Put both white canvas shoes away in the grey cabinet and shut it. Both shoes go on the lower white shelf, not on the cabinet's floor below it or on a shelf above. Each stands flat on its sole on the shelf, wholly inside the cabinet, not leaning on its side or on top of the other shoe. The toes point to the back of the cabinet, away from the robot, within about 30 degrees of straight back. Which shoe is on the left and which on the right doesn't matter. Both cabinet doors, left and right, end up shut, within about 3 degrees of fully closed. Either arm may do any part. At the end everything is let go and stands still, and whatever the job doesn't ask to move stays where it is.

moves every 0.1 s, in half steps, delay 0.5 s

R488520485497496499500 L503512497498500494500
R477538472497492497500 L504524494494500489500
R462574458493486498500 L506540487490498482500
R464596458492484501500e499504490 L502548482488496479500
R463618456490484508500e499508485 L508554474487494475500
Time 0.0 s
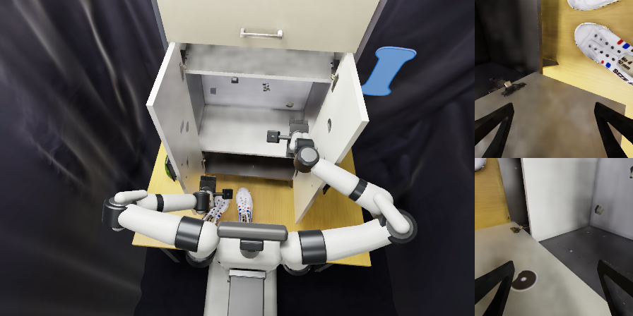C558 R557706395505582557509443582090e604670299 L471775376503582557495557418089e416682316

R462612458494482513500 L510556467486494471500
R463606462500482517500 L513556457485494469500
R469620454497486520500 L511554452483492470500
R467616450499490526500 L511550447482490468500
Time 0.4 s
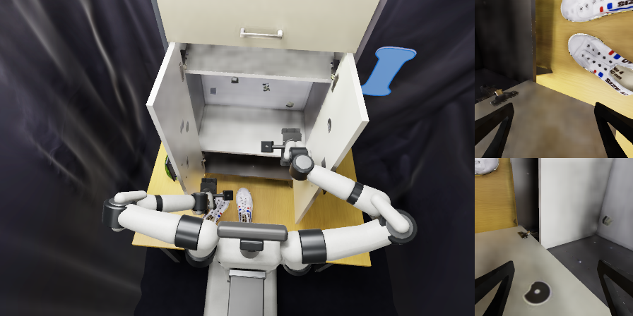C558 R550716389501584554501446584090e605671299 L473780374512584553499553416089e415684316

R463608449502490529500 L511546447483490470500
R462610439499494534500 L505546441481488471500
R460610434497498539500 L503542442483488470500
R458606430493504545500e508540533 L491540446484486472500
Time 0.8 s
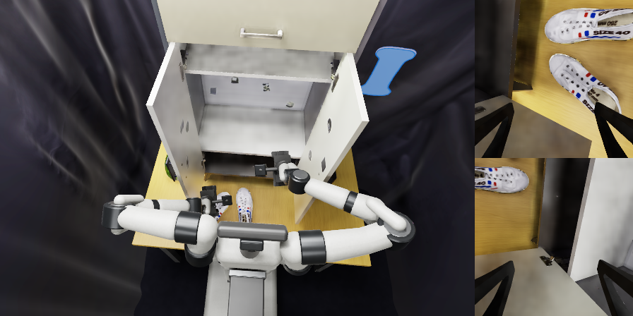C558 R542742380486587548494451587090e605674297 L477790367529584545512544411089e413688315

R462602435489508548500e506550547 L485538450486484471500
R457584450488508549500 L478536455486482471500
R454576459486510550500 L471536453486482471500
R463582468481514549500 L463534460488482472500
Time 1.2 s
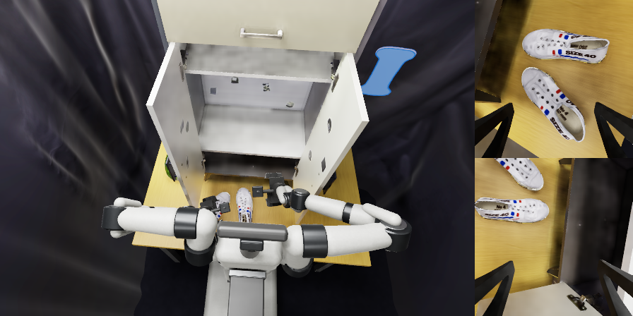C558 R533764368463581546498450587090e608682299 L481798357545581538525529408089e412693314

R464578483482516551500 L458534466491480474500
R468580494484520550500 L451534475493478473500
R470582498486522550500e494640506 L448532484497478473500e490550497
R475580496491528548500e488646483 L445534490500478475500e491558499
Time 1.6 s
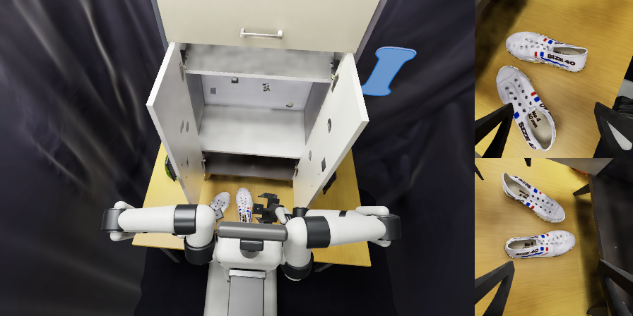C558 R524784355439568541517461590090e610694307 L479804347559572536538513409089e410697313

R480582486493532547500 L445536483500476475500
R488580472494538542500 L448540484501478478500
R494568477496540537500 L462532507507478478500
R503558467496546536500e463624358 L472528518509478484500
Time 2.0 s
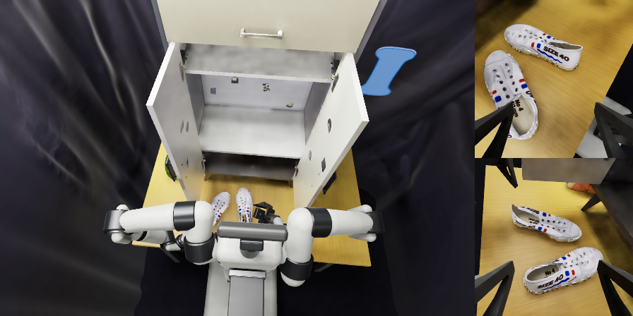C558 R517798353422547543537480590090e609716314 L471810342568561541552500415089e409704313

R506564451491548529500e447606349 L476530517509480488500
R500554451490544525500e439580364 L486528522511482490500
R492540460488538521500 L490532525510484492500
R498528482492528513500 L500530517507488495500e503548484
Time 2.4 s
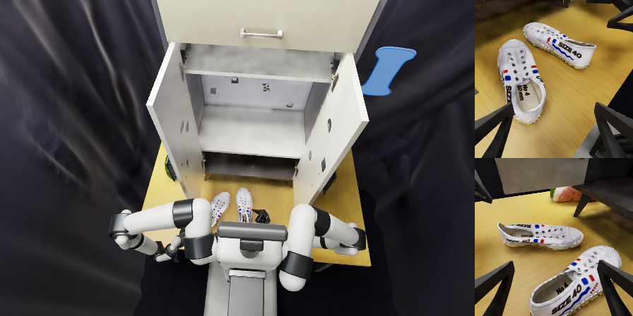C558 R514812355423522559560495580090e605743306 L461816341570548553564492423089e408716314

R504522492494524506500 L500528517506488498500e501540478
R508516497496514501500e474512463 L500516500
R504510492496506501500 L501510485
L499502496
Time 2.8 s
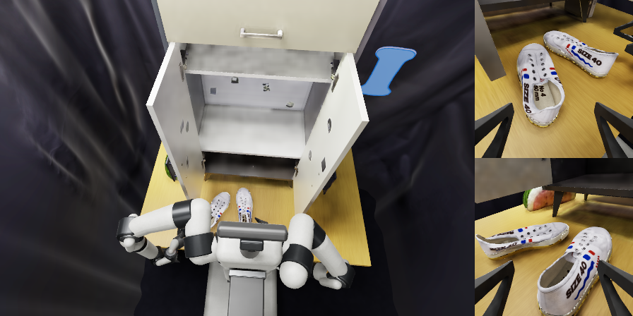C558 R515822349441512580581510558090e596762281 L456821345566537565572492431089e410727314

L497502499
hold
hold
hold
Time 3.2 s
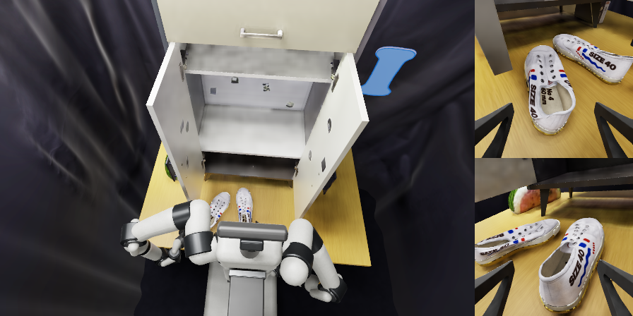C558 R516826348451511587587515547090e589767272 L457825349563533570576492436089e410734312

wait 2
R496510506496508501500 L506516506501496497500
R493522509493516505500 L512530515503492497500
R489532510489524506500e437528459 L522542520506488498500
R493540509486528503500e426526448 L528546518506486500500
R491540505485528501500 L526546519505486502500e511554458
R491538510487526500500 L522544515501486504500
R497540520490522495500 L526534512501492502500
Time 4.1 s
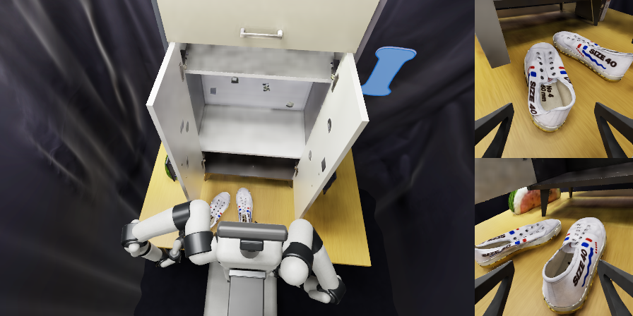C558 R514826348453511588588517545090e586768270 L457827349562534571577493436089e411736312

R498538530492520494500e420518484 L526524520501494502500
R494526538494514496500e429516491 L521512529e509522482
R491520535495508498500 L515506531503498501500
R495510521499504498460 L513506508500500500460
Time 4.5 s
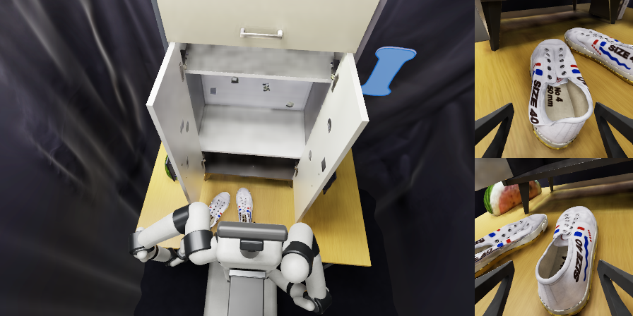C558 R513833351470518594594522526090e573773263 L460835355554531579583498444089e414746308

R500508506499500498460e487502500 L509500501501500497460
R503504503499500498460 L503498501501500497460
R500502500499500498460 L501500502500500500460
R500504500499500498460 L501500502500500500460
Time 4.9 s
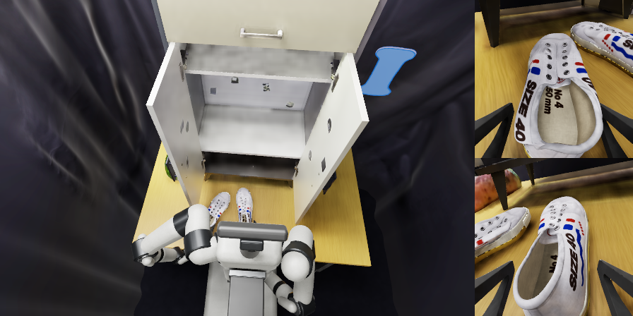C558 R513839358483523596597520513090e560777260 L463840360549531581586500448089e416752304

R500504500499500498460 L503498503500502500460
R500502500500500500460 L501498502
hold
hold
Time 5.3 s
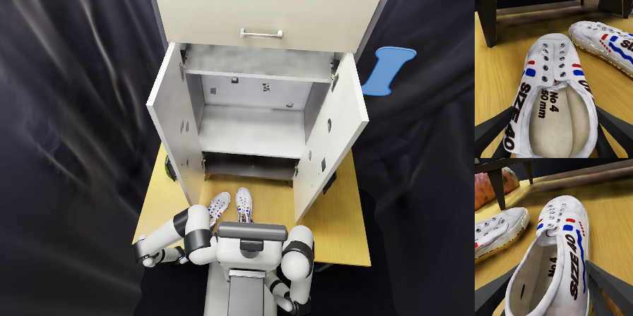C558 R512839360484523596597519512062e557777261 L465840360549531581585500448073e416753303

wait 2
R503486501506496504490 L498488501502496489490
R504470501512490511490 L496476499505490479490
R516444503525488517490 L495456498510484467490
R529422509536490517490e530492494 L497446492511480460490
R550400514544498516490e530492496 L511430490514478457490e502512457
R559388511546504516490 L525416487516476454490e504512450
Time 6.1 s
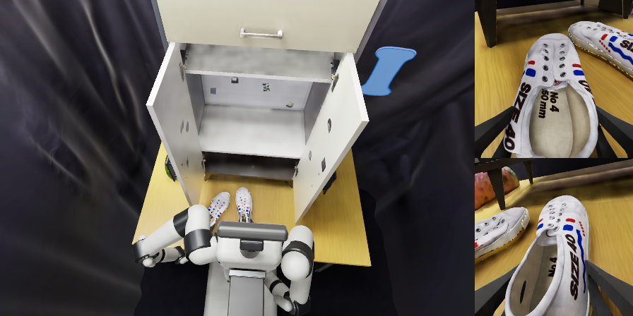C558 R512839360483523596597519512061e557777260 L465840360550531581585499448073e416753303

R560382507543506514490 L536402487518478454490
R558380507543508513490 L533402491518480460490
R543374513541508509490 L531386517523488469490
R526378514540506505490 L535374534526496476490e489490487
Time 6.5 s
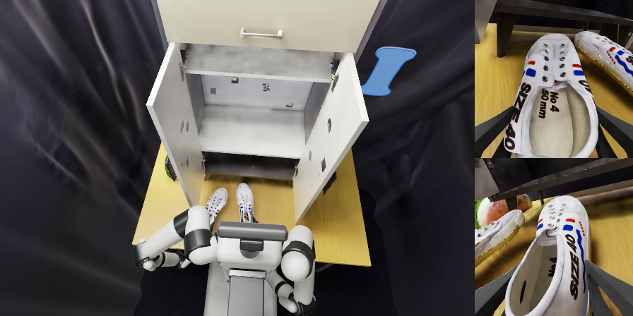C558 R517829360477504597594526521061e562776260 L464831359546514588588483456073e417754300

R513378525536504504490 L534374554527500486490e488490489
R506384534530504502490 L536382559527502493490
R502386559523504498490 L539394567526502501490
R503390575516506498490 L535394581527500505490
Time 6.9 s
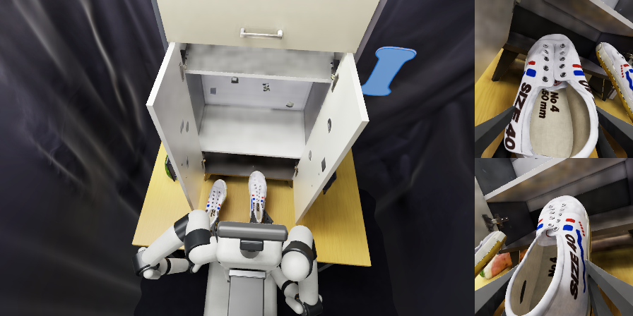C558 R529807363484474595593528523061e567775259 L472812358534491593585461465073e417756293

R506394589509506497490 L532396591526496508490
R505396592508506497490e469522539 L531398595523494511490
R505404594503504497490e462524543 L526400603521490512490
R509410590501504496490 L527400601520488510490
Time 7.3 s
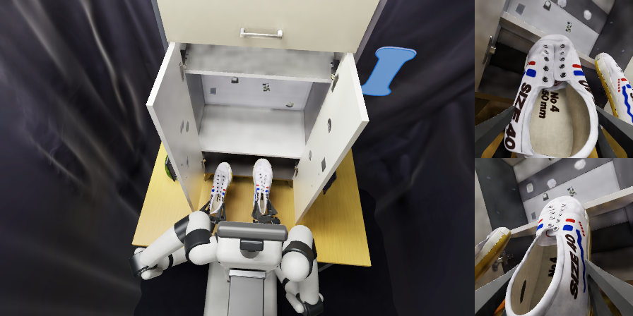C558 R531785368487454588593524526061e567775261 L480788369534471590581461457073e416755292

R509420580499504496490 L521414590513488508490e543544525
R509428569499504498490 L518422581511488507490
R508446552497502499490e466512535 L514440559508492506490
R508456540497502499490e460510525 L510450547506492504490
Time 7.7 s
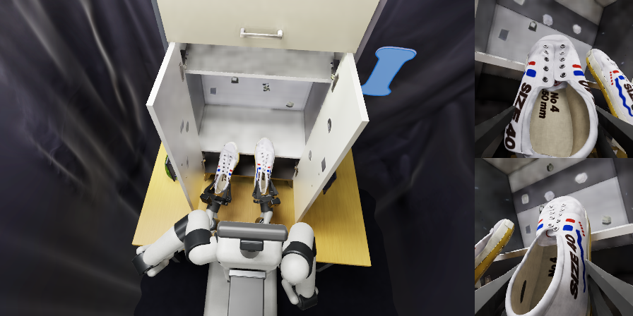C558 R533768386490453588595522522060e564779268 L487770387536462585585475454073e418758295

R504468518 L502472525503494503490e525522500
R499484504 L497482510e518518491
R497486499 L499486498
R497486499 L501494497
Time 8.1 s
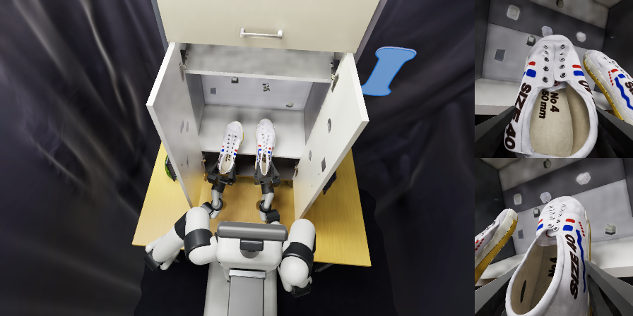C558 R534756402490457590596519520060e560782277 L491757405533459585589485458073e425765300

R497486499 L501492497
R497486499 L501492497
R497488499 L501492497
R499492498 L499496498
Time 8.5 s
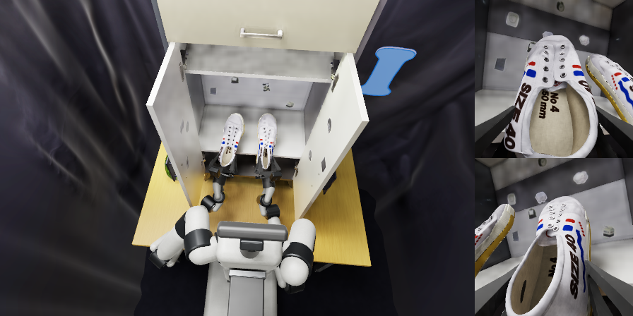C558 R535753406492459591596520518060e556783280 L492752410531458585591487461073e428768302

R500496500
R500496500
hold
hold
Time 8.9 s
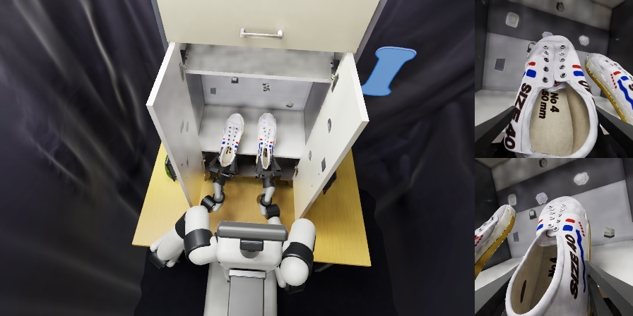C558 R535752406492458590596519518060e556783280 L492752410531458585591488461073e428768302

hold
hold
R502488518497500499490 L508484523497500503490
R505476538493502498490 L518470545496498508490
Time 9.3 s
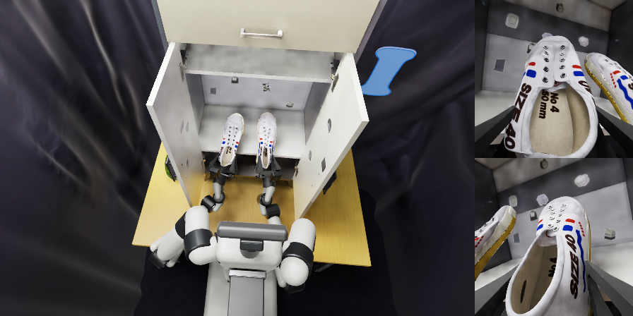C558 R535752406491458590596519518060e556783281 L492752409531457585591488460073e429768303

R513466566486504496490 L520460574489494512490e534516543
R518464581482506496490e470504572 L515460590484490514490e542518553
R525476582475508496490e467500573 L506476589476488515490
R524484574471506497490 L500482585472486516490
R523496560469504496490 L492498573467484516490e560520543
R526500548467502497490 L489504559465482515490e578528534
R524510532466502499490e481492547 L491508539464484513490
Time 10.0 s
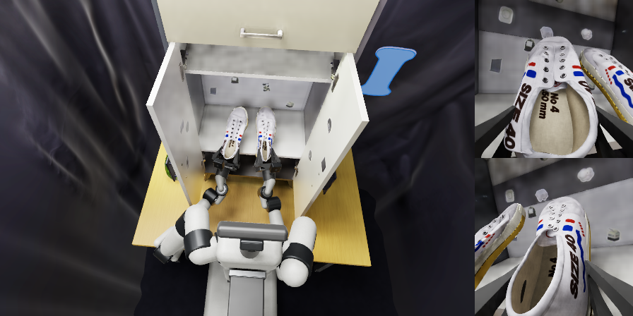C558 R535748415490465593597517517060e555783288 L496748419532466589593492464073e432770308

R524516521466502499490e474492541 L491504529465486510490
R520522510468502501490 L488508519469486509490e569512528
R517524505472500499490 L488514513473488507490
R510526503478500499490 L494520508479492505490
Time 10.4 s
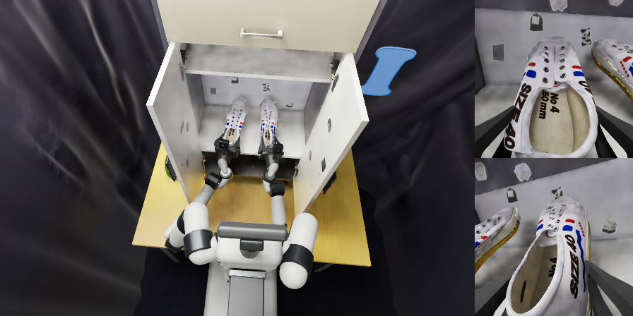C558 R539747429491486599598516511060e551783302 L496748434525491596597498474073e442772318

R503528503484500502490 L495520510484492503490e544504512
R499518503490498501530e486498507 L496514508490494501518e534504507
R499512503494500502530e488500502 L501508504496500499518
R500510500498500501526 L501506502498502501516
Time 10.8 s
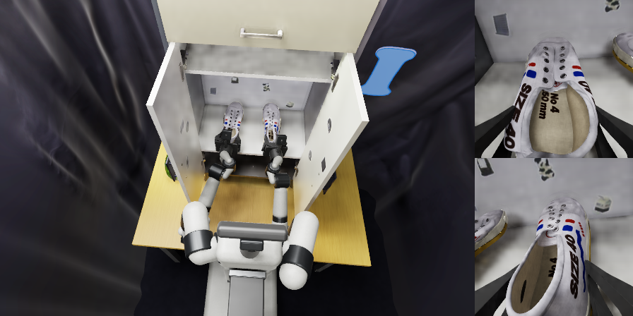C558 R544751433493511599598517506060e548781309 L494753439516518597599501483073e455775323

R499516498496500499507 L498508501
R499516498 L498508501
R499516498 L498508501
R497514499 L500508500
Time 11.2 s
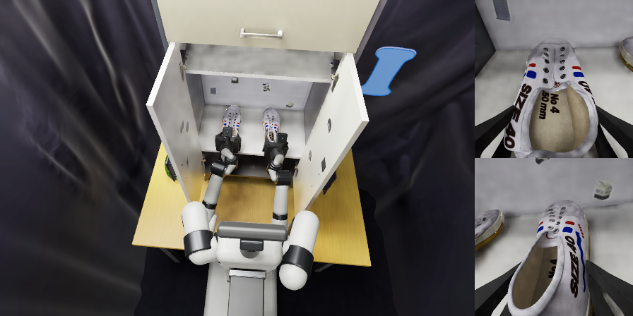C558 R545753434492518598598517505073e547780312 L494755440511526596599502488080e462776326

R499510498 L500506500
R502508499
R500504500
hold
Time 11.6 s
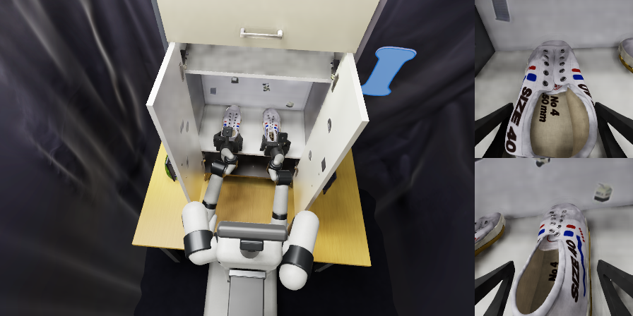C558 R545753434492518598598518505089e547780312 L494755440512526596599502487088e462776326

hold
hold
R499500490509502501500 L499500492508500499500
R495498480519502500500 L500496481518500498500
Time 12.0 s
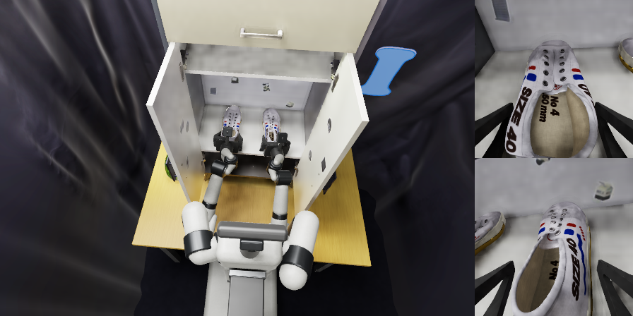C558 R544753434491518598598518505089e547780312 L494755440512526596599502487088e462776326

R498500469523504500500 L498498471524500496500e506526439
R499496466525504500500 L503502465524502496500e516528431
R504492463528506501500 L501500461526502495500
R507492459528506501500e484508438 L500494458528502494500
R509494448528504501500e482506430 L497498450528502496500e513518421
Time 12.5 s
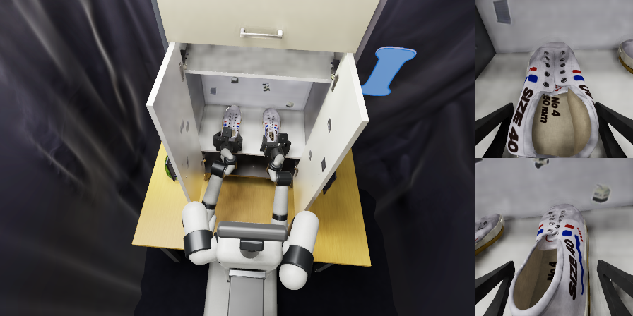C558 R545753433493515599598518505089e547781310 L493754440512522597599502487088e461777324

R511494441530502502500 L497502444530504496500e522516412
R504508427536500504500 L498520429533506491500
R494524417536498506500 L497530420535508490500
R489556402528494507488 L496564404529510492489
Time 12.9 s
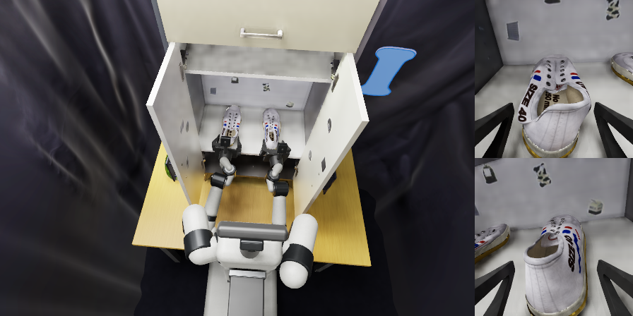C558 R545753427497496600598517504089e547783298 L492752434513503599599501487088e462781311

R485576393522490507488e529482403 L496586393524514489489
R488586388513488508477e550476406 L493596390512516485477
R485590393507486508484 L490596393505516485484
R488586394500484506474 L487592392502514487475
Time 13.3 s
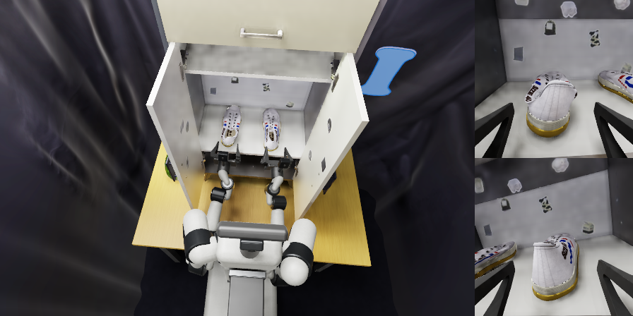C558 R547750414499471596598519506089e545784283 L491751421516477596599500484088e463783295

R492588394494484506484e570462435 L482598394496514489484
R501586394491482505475e595458445 L475594394490516489474e419460463
R503590395487480505484 L468592397488516491484e400454482
R518584394484482502474 L456588401485516495475
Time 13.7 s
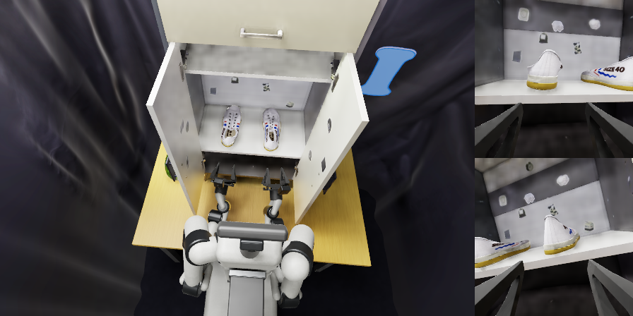C558 R545764393496456590596524515064e551780265 L490766401522460589597496474064e458781277

R526582393480480498484e639436502 L450586401482516496484
R548576402478478491485e664424538 L433578407478518504484e394436518
R564566412478478486500 L416572417478516510494e384428543
R580554425476480481500 L401558435477514514500
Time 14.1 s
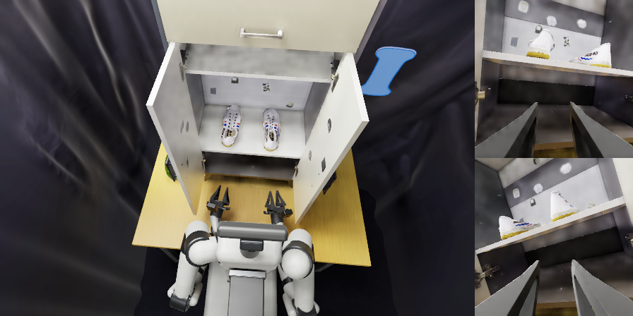C558 R545782372489459591592530524029e564772253 L485784380529459587593488464029e448774266

R586546431474482480500e615414591 L397548447476510517500
R583532452477484478500 L403532464479508520500e422426579
R582520473481488477500 L408524479481506519500e435432591
R574502499489492481500 L422504508488506519500
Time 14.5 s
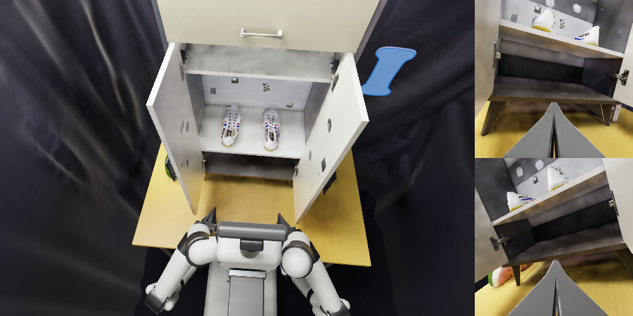C558 R553798351477473593589532531000e589760254 L474800361538470587588483456000e430763267

R563494512491494482500 L430490531493502517500
R549482531497496484500 L450482543498500513500
R537474544500494487500 L464476553501500510500
R517468560506494492500 L484468563503502508500e491468554
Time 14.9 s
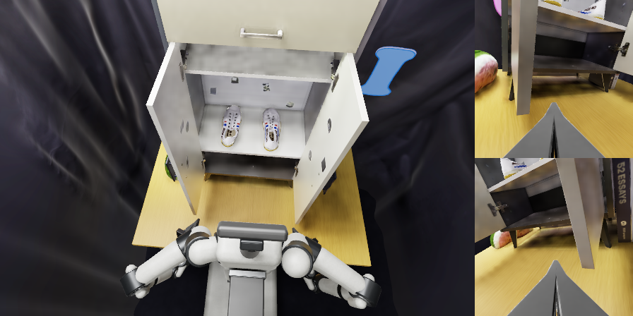C558 R570808339465494594590526535000e609744269 L454809351547489588587486452000e412749279

R502464567506496494500e504474522 L501464570504504505500e494470549
R485470558506494498500 L514464565508504504500
R478468559510494499500 L520468557509504501500
R485478535508498499500 L517486524
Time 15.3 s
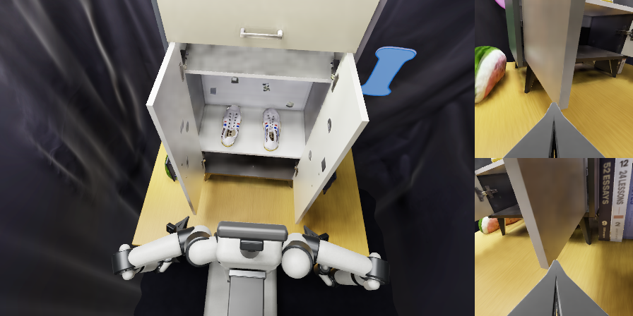C558 R583807343462504592592516537000e616735282 L442808356550498586586493450000e405739292

R491490510 L508496506
R494496502
R494498500
R494498500
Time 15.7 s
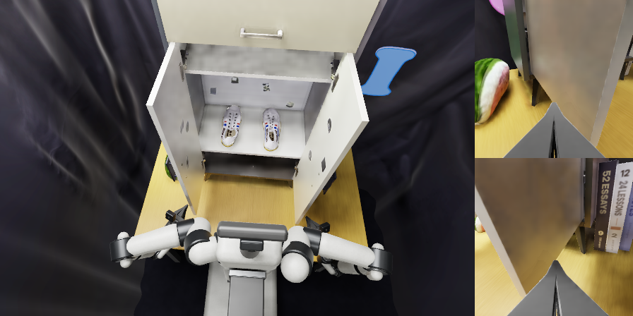C558 R584803353460505592591511539000e618730288 L442802369553498585585498447000e404734300

R493498498
R496498499
hold
hold
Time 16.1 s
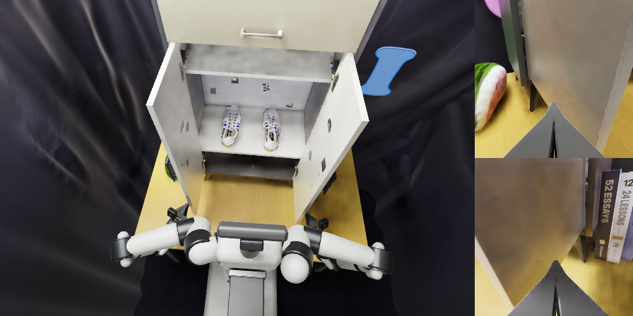C558 R583801356460503592591510540000e618730288 L444801370553497584584498446000e404734301

hold
R488498513501498502500 L512498511
R478496527503496501500 L525496523500502500500
R460494525503494503500 L543492519503506497500
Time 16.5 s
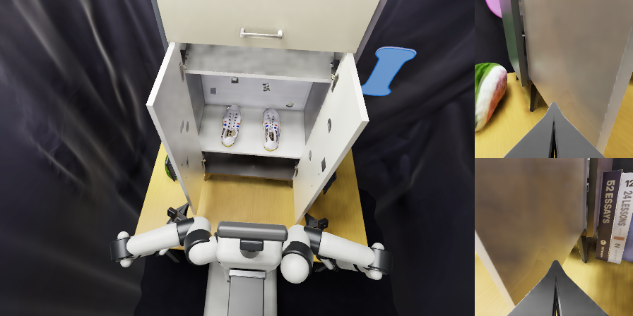C558 R583801356460503591591510540000e618730288 L444801371553497585585498447000e404734300

R451494517501492504500 L551492507502510495500
R430498512501490508500 L571494498502512493500
R415496513503488508500 L589494498504514492500
R405494525503488509500 L601492509503514490500
R399494533503488509500 L606492518503514490500
R400494548505490509500e465564485 L604490531504512492500
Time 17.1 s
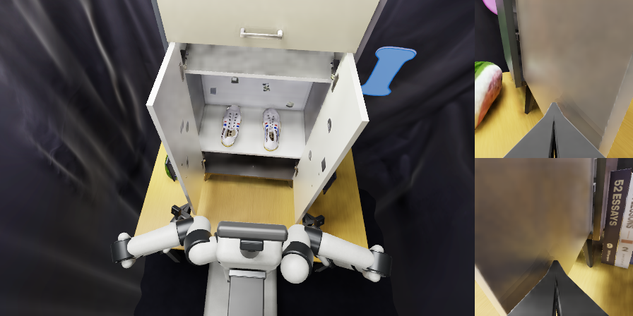C558 R578801360458502591590512541000e617733286 L449801373554497584584495446000e405736299

R406492559505492507500e459568498 L601490539503508490500
R417488576506492504500 L595488551502506493500
R427490581503496503500 L592488561502506495500e545558520
R438488590 L582488571503506497500e545552533
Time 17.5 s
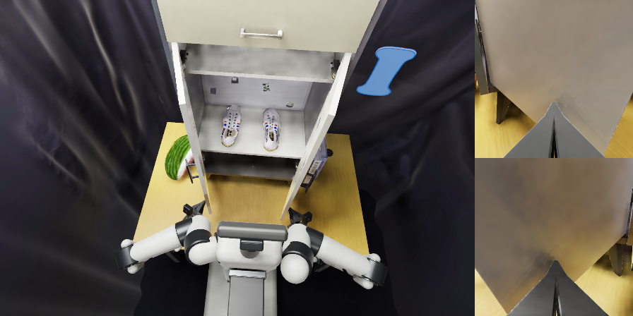C558 R561801364452500588587516547000e614740281 L466802374560495580579490440000e408743296

R446488593 L572488578
R458488591 L556490582503500501500
R467490588 L547490579
R479492578502500499500 L535490570503500501500
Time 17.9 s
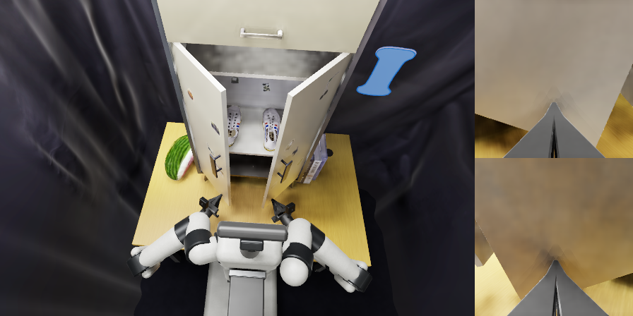C558 R543801375448497585584519552000e605754279 L486802382563492577576485437000e415755294

R485492567499500498500 L526492563501498502500
R491496554 L519494553
R493498547499500498500 L514496546501500504500
R496500537 L509500537
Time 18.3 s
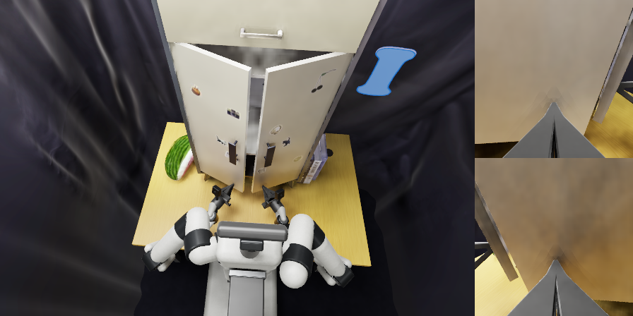C558 R534801393448496585583519552000e596765285 L499801396564492576574483435000e424764300

R499500532 L505500532499498504500
R500504517 L500500519
R500504506 L497500510
R500504500 L495504504
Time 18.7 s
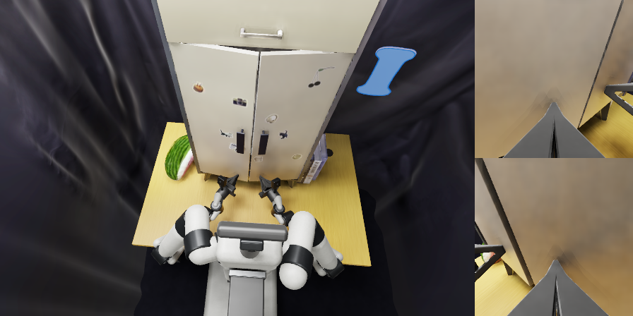C558 R531800405449497586584518551000e591769293 L504800408564493577575483436000e430768306

R502504499 L494504502
R502504499 L492504503
R500504500 L492504503
R502504499 L494504502
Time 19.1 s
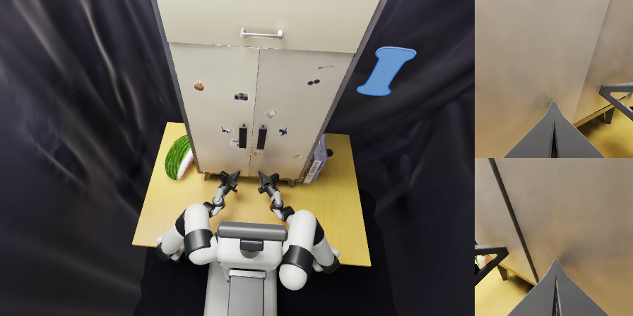C558 R530799410449497586584518551000e589770296 L506800412564494576575484436000e433769309

R503504501 L496502501
hold
hold
hold
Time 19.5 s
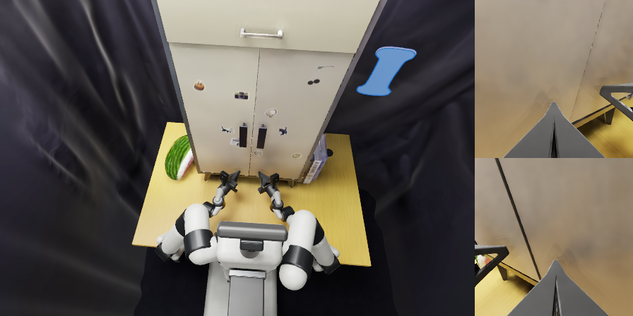C558 R530799410449497586584518551000e589770296 L506800412564494577575484436000e433769309

hold
R505500479498502501522 L491500482500500500522
R509500459498502501522 L483498464500500500522
R519502434500500500540 L470498439499500498540
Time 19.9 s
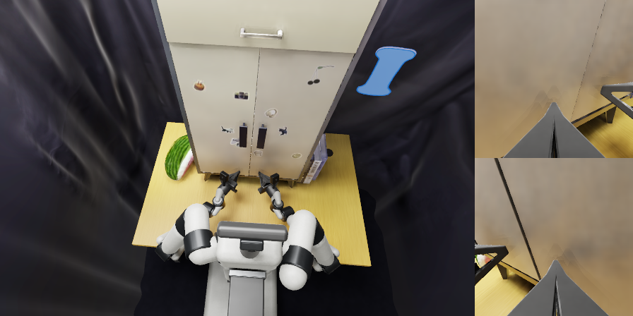C558 R530800410448498586584518551000e589770296 L506800412564495577575484436000e432769309

R531508421499502498536 L459506425497500499536
R534508422497502499540 L454510429497500499540
R533504431498502501529 L452508441497500499530
R531500451500502500528 L463502456497500499528
R524502460500502500516 L471502466497500499517
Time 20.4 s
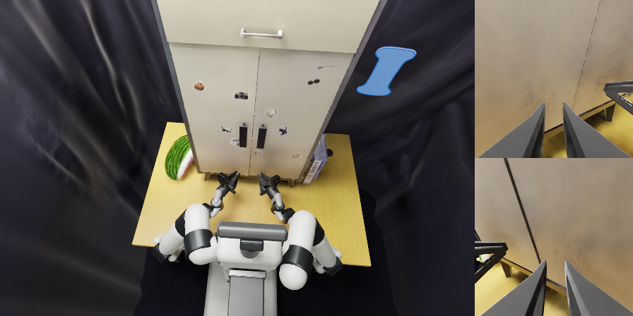C558 R531799406448497585583518552025e592768293 L503799409564494577576486436025e429767307

R514500478500502500507 L485500482499498498508
R506498492 L494500494
R502496499
R502496499 L500494500
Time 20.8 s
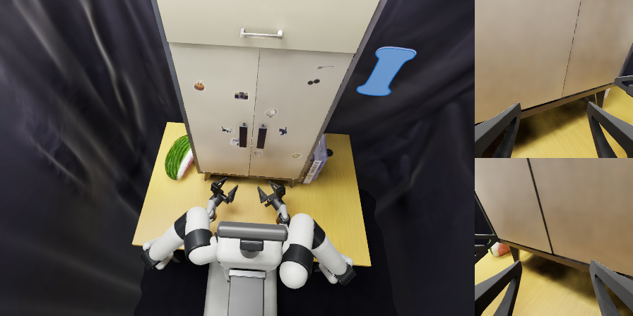C558 R536800391447498585583519552078e598763285 L495800396564494576575486436077e421762300

R502496499 L500496500
R502496499
hold
hold
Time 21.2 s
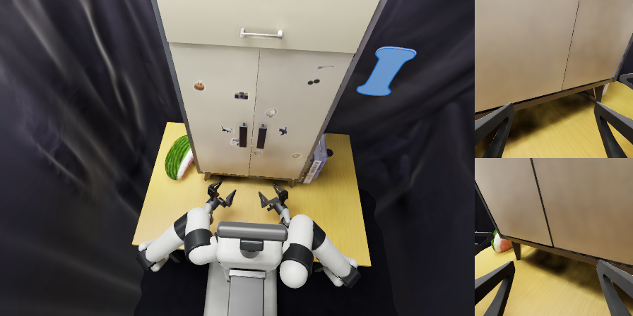C558 R539801388447499585583519552089e601760283 L492801393564495577576486436089e419759299

hold
hold
hold
hold
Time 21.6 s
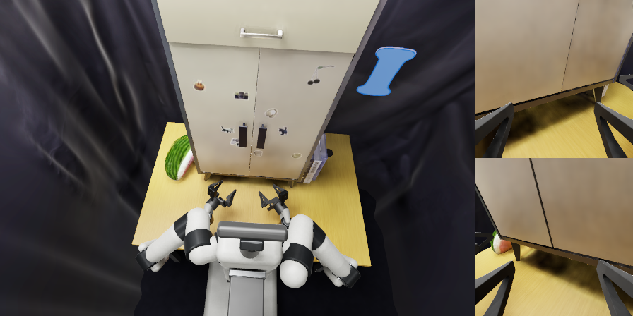C558 R539800388448498585584519551089e601760283 L492801393564495577576486436089e419759298

hold
hold
hold
hold
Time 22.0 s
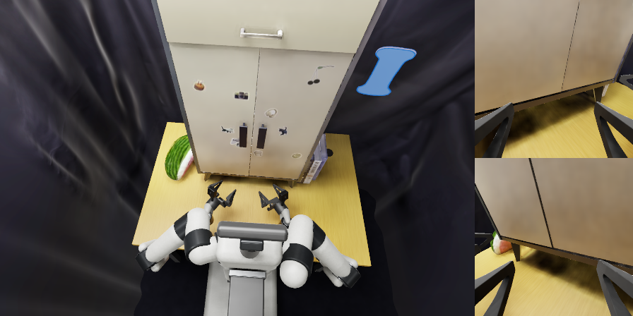C558 R539800388448498586584519551089e601760283 L492801393564495577576485436089e419759298

hold
hold
hold
hold
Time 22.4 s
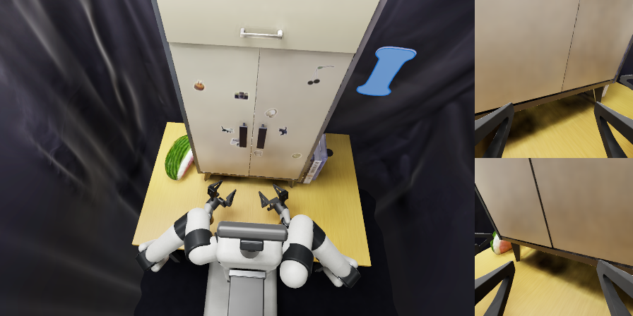C558 R539800388448498586584519551089e601760283 L492801393564495577576485436089e419759298

done
